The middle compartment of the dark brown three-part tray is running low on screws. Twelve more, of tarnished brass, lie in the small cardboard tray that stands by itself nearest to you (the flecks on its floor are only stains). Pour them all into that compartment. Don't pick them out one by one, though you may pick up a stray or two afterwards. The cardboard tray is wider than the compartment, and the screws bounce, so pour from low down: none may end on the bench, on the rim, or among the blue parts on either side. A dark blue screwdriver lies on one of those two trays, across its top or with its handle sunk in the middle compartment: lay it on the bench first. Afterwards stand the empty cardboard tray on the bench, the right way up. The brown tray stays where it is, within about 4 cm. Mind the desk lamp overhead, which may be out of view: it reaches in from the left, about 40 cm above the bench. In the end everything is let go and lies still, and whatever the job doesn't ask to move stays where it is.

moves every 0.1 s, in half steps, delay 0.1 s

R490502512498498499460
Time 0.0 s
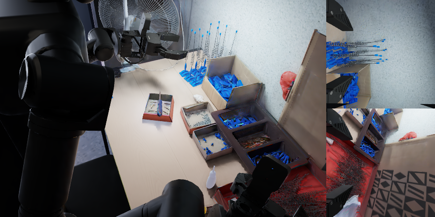C543 R567651338557556560572500431108e447635303 L525650501594522524524503403108e384648457

R480502526498494501460
R464504546497490503460
R457506556495486503460
R457506556493486502468
R457508554493488502478
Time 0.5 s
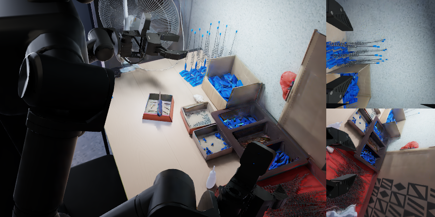C543 R559652348552559562578498437052e444635303 L525650501594522524524503403108e384648457

R454506560495488503488
R451506563495486505500
R468504541495490503500e496488484
R470504539496490501500
R461506549495488503500
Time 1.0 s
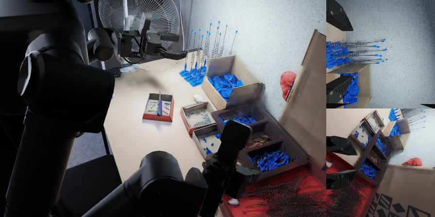C543 R550653360545563563583497444040e442633301 L525650501594522524524503403108e384648457

R451506563495486503500
R468502541496490501500
R468504541495490503500
R461506549493488502500
R452502565495484503500
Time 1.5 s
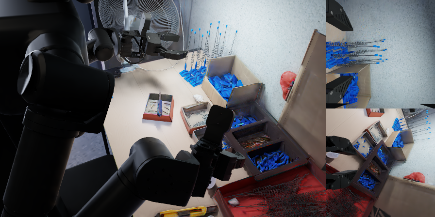C543 R542654371538566564587497451040e443631299 L525650501594522524524503403108e384648457

R467502543498490501500
R470500541496490501500
R461504549493488502500
R452502565495484503500
R469500543498490501500
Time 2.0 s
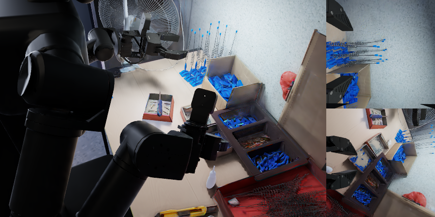C543 R531655385529571565592497461040e450631298 L525650501594522524524503403108e384648457

R469498543498490499500
R462502552496488501500
R453502564493484502500e570508510
R469498543496488501500e552504507
R471496542496488499500
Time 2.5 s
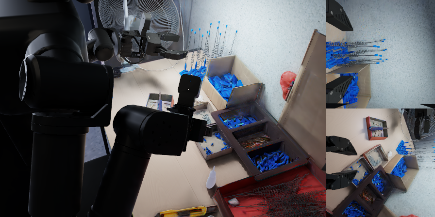C543 R523656396522573564595497470040e461633300 L525650501594522524524503403108e384648457

R462502552496488501500
R452500565496484501500
R471498544498490501500
R470500539495492503500
R470502546491492502500e627464513
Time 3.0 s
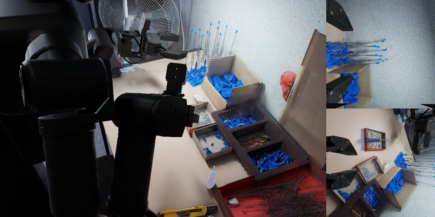C543 R514657407515574565598498480040e472634304 L525650501594522524524503403108e384648457

R466500555489490501500e653456531
R478496540489492501500e633454523
R465496548489488503500e617470548
R461502556489488503500e599484568
R457508565491486502500e579492574
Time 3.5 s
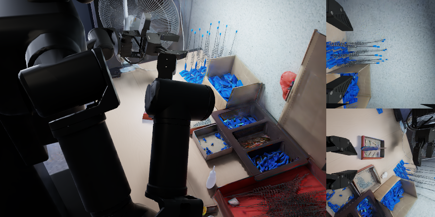C543 R505659418509579561599498487040e492630310 L525650501594522524524503403108e384648457

R471508544496488501500
R476510533498492501500
R476512533498494501500e530488525
R469514535497492503500e537482525
R481514524496492501500
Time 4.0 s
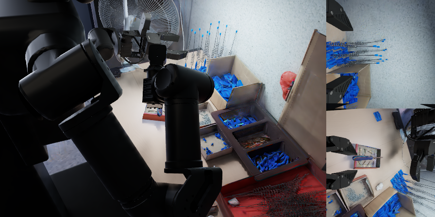C543 R498661428504580560600500494040e502629320 L525650501594522524524503403108e384648457

R486510521496494499500
R487506517e524482511
R488504513e529474500
R494506507498496499500
R493506509
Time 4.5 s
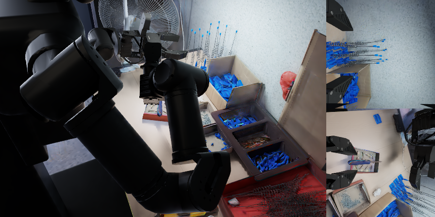C543 R495662432502581558600499498040e508625324 L525650501594522524524503403108e384648457

R493506509
R491504510498498501500e524476503
R493504510e530470504
R501504502
R501504498
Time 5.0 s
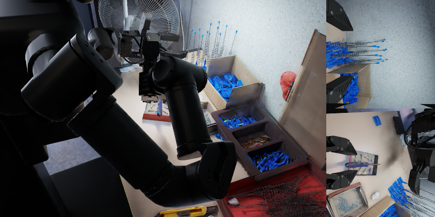C543 R493663435500582557600500499040e511622326 L525650501594522524524503403108e384648457

hold
hold
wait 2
R502510509
R503518518
R503534532
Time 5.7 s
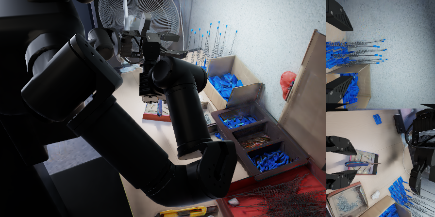C543 R494665436501582557600499499040e512622327 L525650501594522524524503403108e384648457

R503546542e503506526
R498548537499498502500e504502522
R501542527
R499534516
R497532512
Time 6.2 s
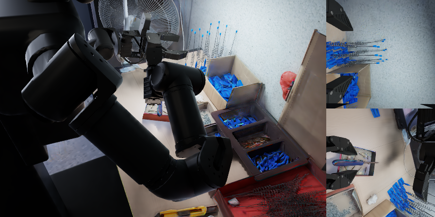C543 R495674444501582558600499500040e511624331 L525650501594522524524503403108e384648457

R494526507
R495518505
R497508503499500502460
R498504501500500500460
R498502501500500500470
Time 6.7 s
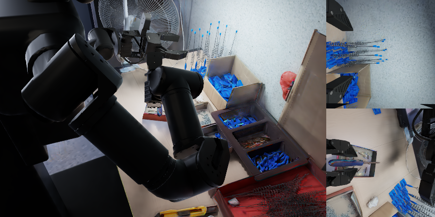C543 R495679445501582557600500500023e510625332 L525650501594522524524503403108e384648457

R496500501500498500478
R496500499500498500478
R496500499500500500478
R498492499
R500482500
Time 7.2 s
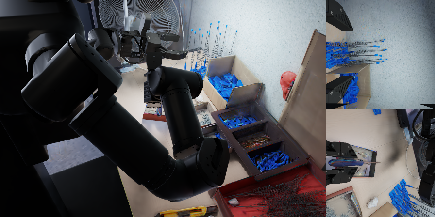C543 R495679445500582557600500500023e511625332 L525650501594522524524503403108e384648457

R504464493
R510450488
R514458481
R515472477
R511486484e511480482
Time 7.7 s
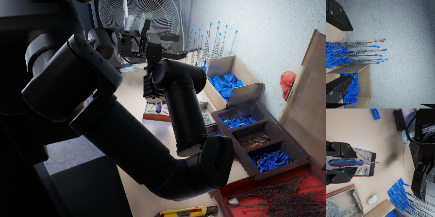C543 R495671441500582557600500500023e512623330 L525650501594522524524503403108e384648457

R507492496e510486493
R504498499
R502498501
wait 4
R498500485
R494502471
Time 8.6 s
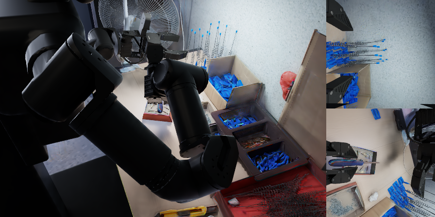C543 R496670440501582558600499500023e513620326 L525650501594522524524503403108e384648457

R488508447502500501490
R484508433504500501490
R484510433
R483510435504500501490
R482510431
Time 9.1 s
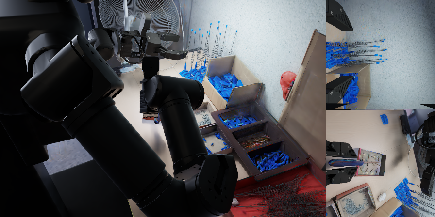C543 R493671427500580560600499500023e509616312 L525650501594522524524503403108e384648457

R477514419501500502490
R483510449
R486520448499500502490
R485524444502500501490
R476534424499502502490
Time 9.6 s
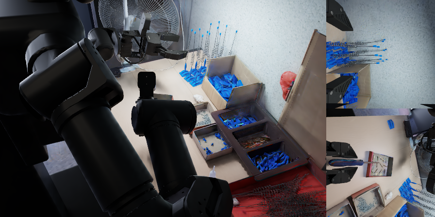C543 R490674412501577563600499500023e502603293 L525650501594522524524503403108e384648457

R475536435
R478540446499500504490
R485536458
R490532464
R492522477499500502490
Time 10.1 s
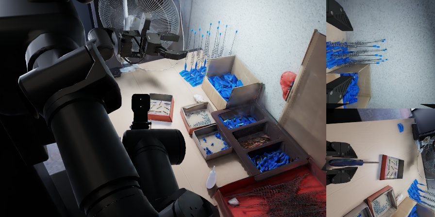C543 R487680401501576564600500499023e496593284 L525650501594522524524503403108e384648457

R494520484
R498522487
R497520489
R496518491
R496516493
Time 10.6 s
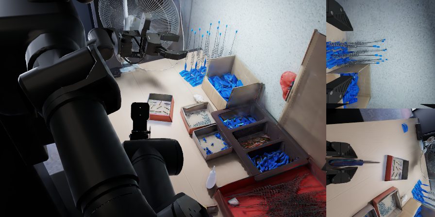C543 R486684399500576565600500499023e495592283 L525650501594522524524503403108e384648457

R497512495
R497512497
R498514499
R497512497
R499506498500500500518
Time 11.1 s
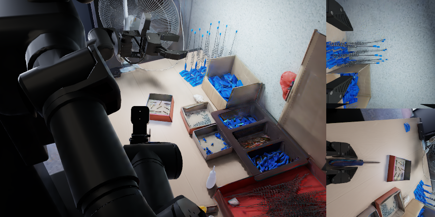C543 R486687399500576565600500499023e495593283 L525650501594522524524503403108e384648457

R498502499500500500518
R499504498500500500515
R499504498500500500507
R499504498
hold
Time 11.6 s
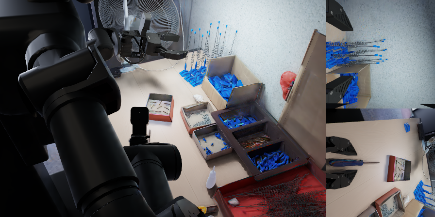C543 R486687399500576565600500499039e494593283 L525650501594522524524503403108e384648457

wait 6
R500488500502500499500
R500476500504502499500
R504460507509504496488
R507448519514504496488
R516456540516504494491
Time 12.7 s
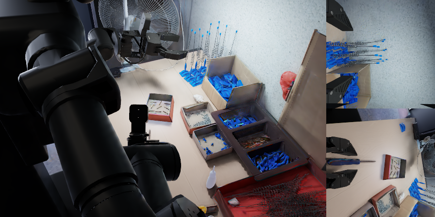C543 R487680401503572570600498497032e494591282 L525650501594522524524503403108e384648457

R526468555514504494500
R525478551512502495500
R529484552512502493500
R532490561512504493500
R535488568514504496500
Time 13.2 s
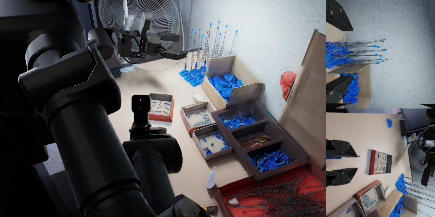C543 R492676413509564577600494494029e495598286 L525650501594522524524503403108e384648457

R535486568514504496500
R537488567514504494500
R533488566512504493500
R522492540507502496500e495536519
R520490533507502496500e492530514
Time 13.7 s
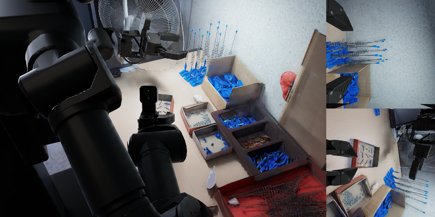C543 R499674427513556582599491491029e496609292 L525650501594522524524503403108e384648457

R520496533507502498500
R517494534507502498500
R517492530505502497500
R514492525505502497500
R513494518
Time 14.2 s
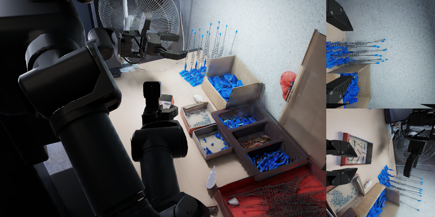C543 R502672435515551585599490489029e495616296 L525650501594522524524503403108e384648457

R513496514504500499500
R511496513
R509496513503502497500
R509494513
R507496512
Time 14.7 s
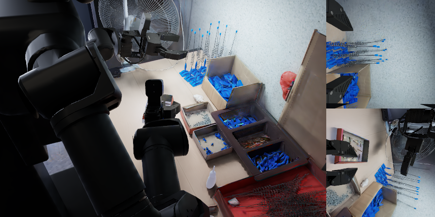C543 R504672438516549586599489488029e496618298 L525650501594522524524503403108e384648457

R506498508
R505496505
R504498501
R504498501
R504498501
hold
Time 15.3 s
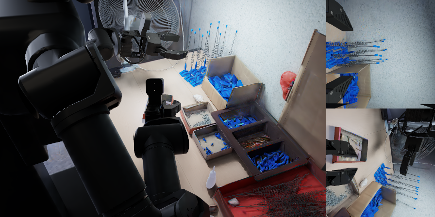C543 R505672439516549586599489488029e496619300 L525650501594522524524503403108e384648457

hold
hold
hold
R501506511500500500489
R501514519500500500489
R502526536498500499492
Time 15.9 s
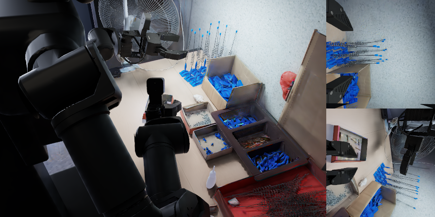C543 R506673441517548586599488488021e496621302 L525650501594522524524503403108e384648457

R501538546496502501500
R499536546
R500534535
R500534521
R499530512
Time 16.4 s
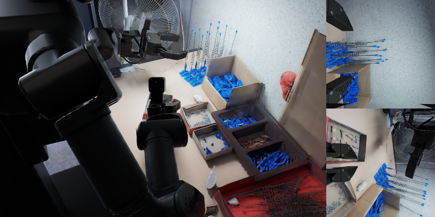C543 R507681450517550585598488487019e495628311 L525650501594522524524503403108e384648457

R496524507
R496518505
R495510503498500501481
R496506499498500501481
R496500501500500500488
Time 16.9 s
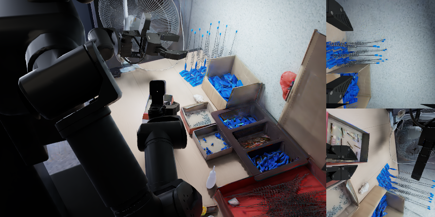C543 R507685451517551584598488487008e495630313 L525650501594522524524503403108e384648457

hold
hold
hold
R496488501
R498476499
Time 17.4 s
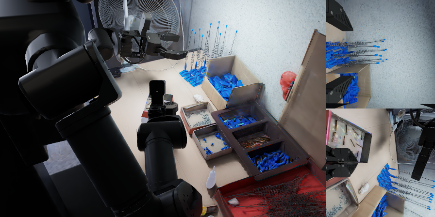C543 R506685451517551584598488487002e495630313 L525650501594522524524503403108e384648457

R505454497
R514438494
R530432482500498494498e510478478
R544438469496496491498e515468469
R553460461492494485498
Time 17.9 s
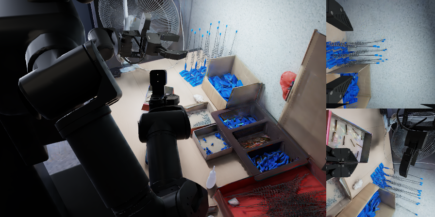C543 R510672448517552584598487489002e498625309 L525650501594522524524503403108e384648457

R547476466492494485498
R540486468494494486498
R532490474495496488498
R526492480494498492498
R521492485495498495498
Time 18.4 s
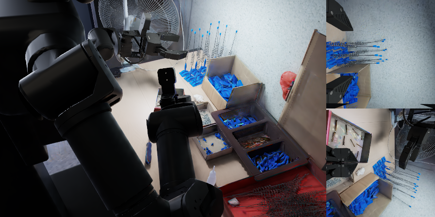C543 R518668441518555581597476494002e501618304 L525650501594522524524503403108e384648457

R518490488498496493498
R515494490498498493498
R513496491
R511498491497498497498
R513496489
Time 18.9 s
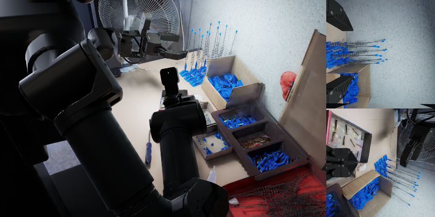C543 R521667439519556581596473497002e502616302 L525650501594522524524503403108e384648457

R515494490497498495498
R508496494
R505498497
R502500499
hold
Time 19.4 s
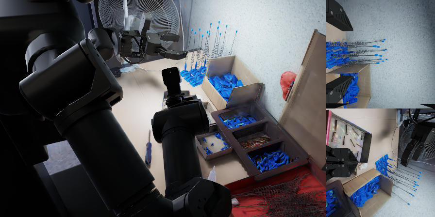C543 R523667438519557580596471498002e503613301 L525650501594522524524503403108e384648457

R513496491497498495498
R525492486494496490498
R544482475490492483498
R557474468488490478498
R551478475491492481498
R548478476489492480498
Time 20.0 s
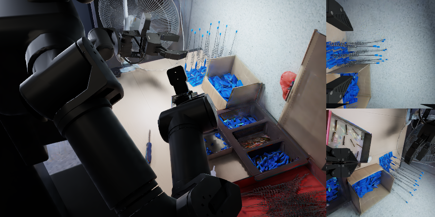C543 R531663433521560578591460506002e505608299 L525650501594522524524503403108e384648457

R554478470486490477498
R553476474490492478498
R551476473488490478498
R557478466484488475498
R551480473489492480499
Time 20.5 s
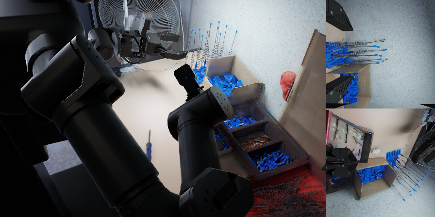C543 R544657426526564572579443522002e507600296 L525650501594522524524503403108e384648457

R549482472487492480498
R555478468485488473498
R544482475489492480498
R545486473487492480498
R552480469485488473499
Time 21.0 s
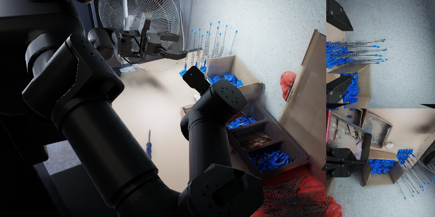C543 R555653420532566568565433535002e507594293 L525650501594522524524503403108e384648457

R566476458482488468498
R563478460482486468498
R558482463482486470498
R558486463480486469498
R552494477480486467498e500506500
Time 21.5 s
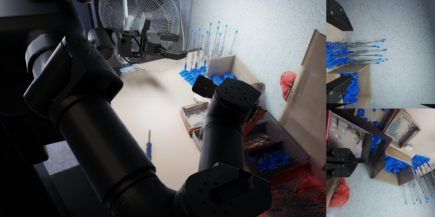C543 R569648411542566563538425554002e507590292 L525650501594522524524503403108e384648457

R547502488482488468498e504516507
R535516510483486470499
R530522519482486470498
R519526522483488470498
R509526521486490469498
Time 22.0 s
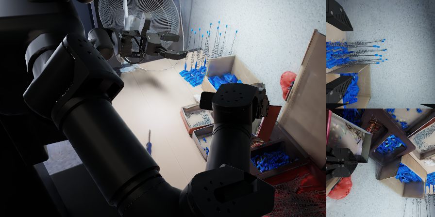C543 R579650413554561558508428569002e509595295 L525650501594522524524503403108e384648457

R496528515489496466498
R482532513491498464498
R467536513490498468498
R468534512492500471498
R470524512493500473498
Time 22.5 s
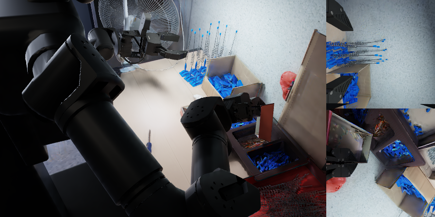C543 R577655416571545554484436575002e508603299 L525650501594522524524503403108e384648457

R471522508494500476498
R476516506494500476498
R474518503494500477499
R474516503494500477499
R476516504494500477499
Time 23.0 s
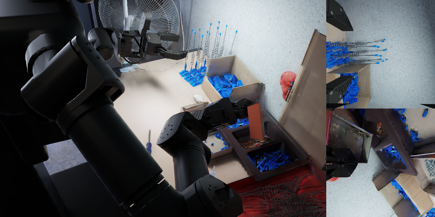C543 R571656418580529552469445578002e506611303 L525650501594522524524503403108e384648457

R478514504494500477499
R480510503495500480498e480532511
R485510500498500487498e483526508
R490508499497502489498
R490504499498502487498
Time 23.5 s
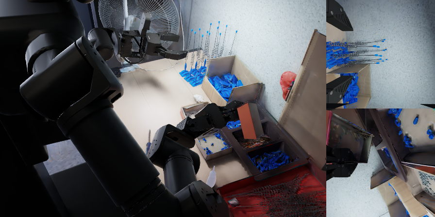C543 R567657418584517552460454580002e503618305 L525650501594522524524503403108e384648457

R487506502498500487499
R492510500496500493499
R494508498498502493499
R494504500498500491499
R494508500
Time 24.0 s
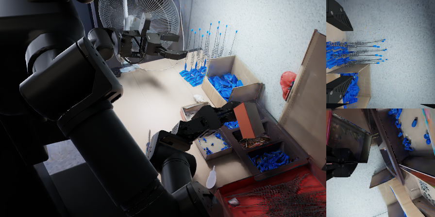C543 R564658419585510551456459580002e502620307 L525650501594522524524503403108e384648457

R499504498
hold
hold
hold
hold
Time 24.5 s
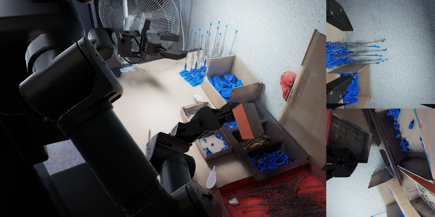C543 R564658419585510551456460580002e502620307 L525650501594522524524503403108e384648457

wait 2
R498490499503502505498
R497478497506502510499
R493452494512504518499
R496432491516506523499
R488428499521506527499
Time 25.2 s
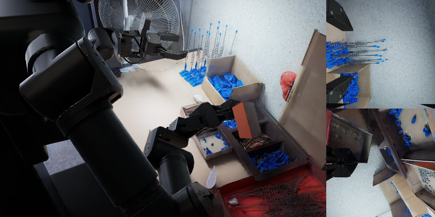C543 R562652417585518550465449578002e502618305 L525650501594522524524503403108e384648457

R484436504521506529499
R477456514523506529499
R476468520523506529498
R470484525522506531499
R470486527522506531499
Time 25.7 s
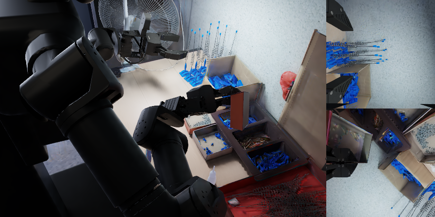C543 R557643420581532549486428568002e503616304 L525650501594522524524503403108e384648457

R470492527522506531499
R468494524520506531499e486530519
R468500524520506531498e484532520
R468502524522506533499
R466504524522506533499
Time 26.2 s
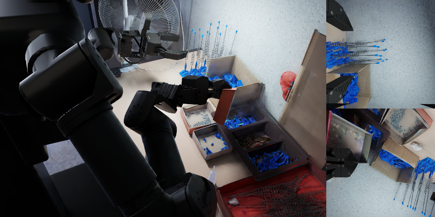C543 R549644426573545552512417554002e501623309 L525650501594522524524503403108e384648457

R466502524522508531499
R464510523522508531499
R464512525522506533499
R464514523522506533499
R464512523522506531499
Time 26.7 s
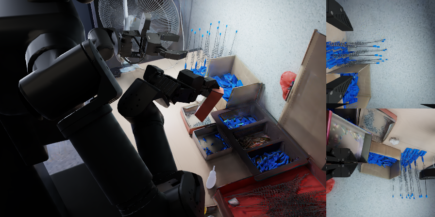C543 R541647431563554556537416539002e497629314 L525650501594522524524503403108e384648457

R460518524522506531499
R459518526522506531499
R457522525520506533499
R457522525520508533499e445536518
R455524527522508531499e435536515
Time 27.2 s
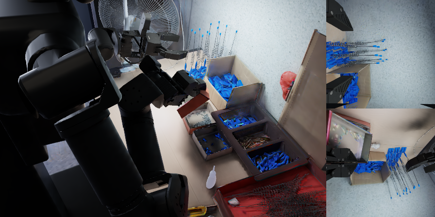C543 R530653437549559564564426519002e487636318 L525650501594522524524503403108e384648457

R451528526522508533499
R451532526522506533499
R451530528522508533499
R451538526520508533499
R449544527520508533499
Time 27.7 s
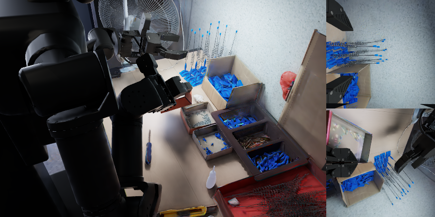C543 R519660444537558572582443504002e473643320 L525650501594522524524503403108e384648457

R471530513511506520499
R474536509510504517499
R470546517515504521499
R470554512510506522499
R477550508509506519499
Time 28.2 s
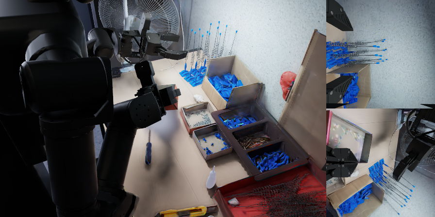C543 R508671449529555578592462493002e457645321 L525650501594522524524503403108e384648457

R478542512510504517499
R483544508508504515499
R485534508507504510499
R493522502502502507499
R495516503503500505499
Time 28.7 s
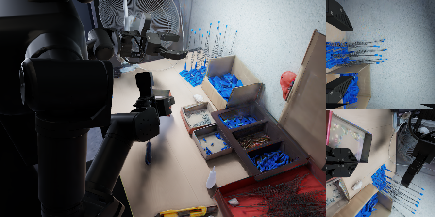C543 R504679452525553581595472489002e450645321 L525650501594522524524503403108e384648457

R499514504503502505499
R498520501e507498496
R497514503503502503499e510498493
R495512503
R498512501501500502499
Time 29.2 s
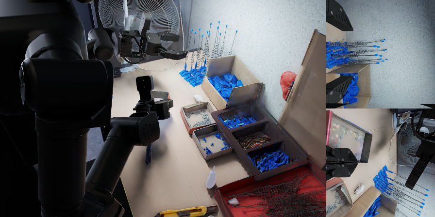C543 R503682452524551582596476487002e450645320 L525650501594522524524503403108e384648457

R498508501
R500508500
R502508501
R502508501
R502502501e509500496
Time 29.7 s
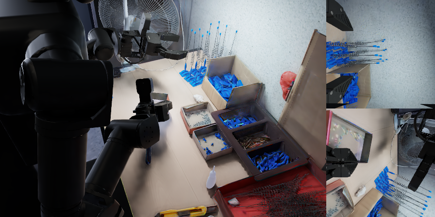C543 R502685452523551583596477487002e450644320 L525650501594522524524503403108e384648457

R502500501e509500496
hold
hold
hold
R502500501500500500524
R502500501500500500525
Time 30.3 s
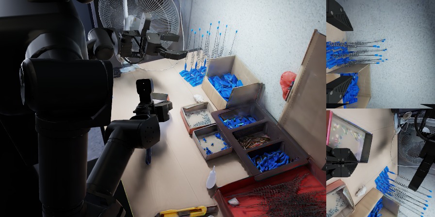C543 R502685453524551583596477487005e451644320 L525650501594522524524503403108e384648457

R500500500500500500520
R501500498500500500508
hold
hold
hold
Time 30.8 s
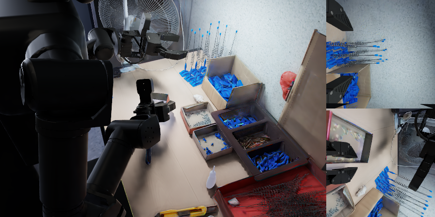C543 R502685452524551583596477487025e451644319 L525650501594522524524503403108e384648457

hold
R501488498
R499476496
R491454487500500500535
R484440477500500500535
R465432461502498501527
R448436448502498501510
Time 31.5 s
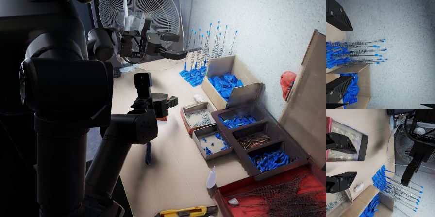C543 R499673448524551583596477487058e450642315 L525650501594522524524503403108e384648457

R450452450
R458468463
R468480474
R475484478
R480486482
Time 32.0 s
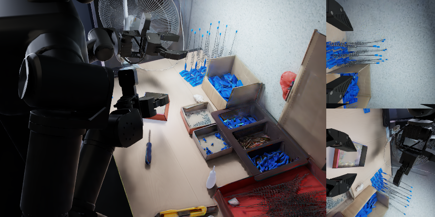C543 R491665439523551583596477487059e445636306 L525650501594522524524503403108e384648457

R485490487
R486494490
R488494492
R488494492
R490492493
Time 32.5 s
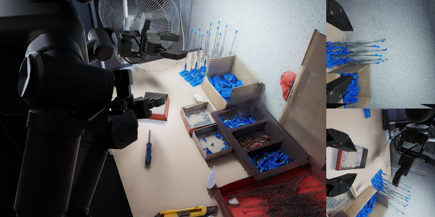C543 R488663436523551583596477487059e443634302 L525650501594522524524503403108e384648457

R490492491
R491492493e483492495
R493496496e484496499
R498498499
hold
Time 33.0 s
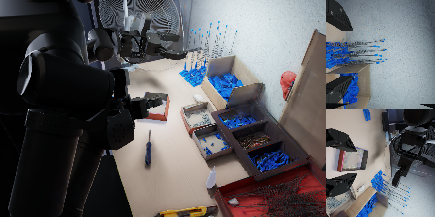C543 R486662434523551583597477488059e441632301 L525650501594522524524503403108e384648457

hold
hold
hold
hold
hold
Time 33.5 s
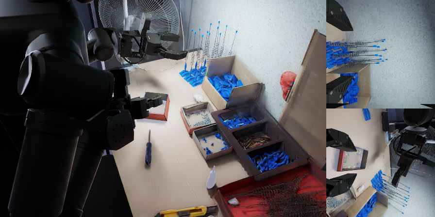C543 R486662435523551583596477487059e441632301 L525650501594522524524503403108e384648457

hold
hold
hold
hold
hold
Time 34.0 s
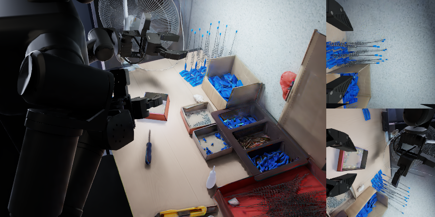C543 R486662435523551583596477487059e441632301 L525650501594522524524503403108e384648457

hold
hold
hold
hold
hold
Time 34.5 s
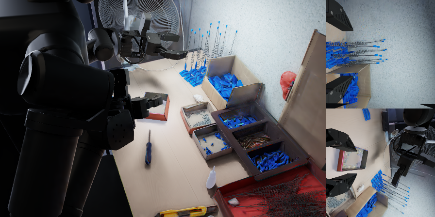C543 R486662435523551583596477487059e441632301 L525650501594522524524503403108e384648457

done
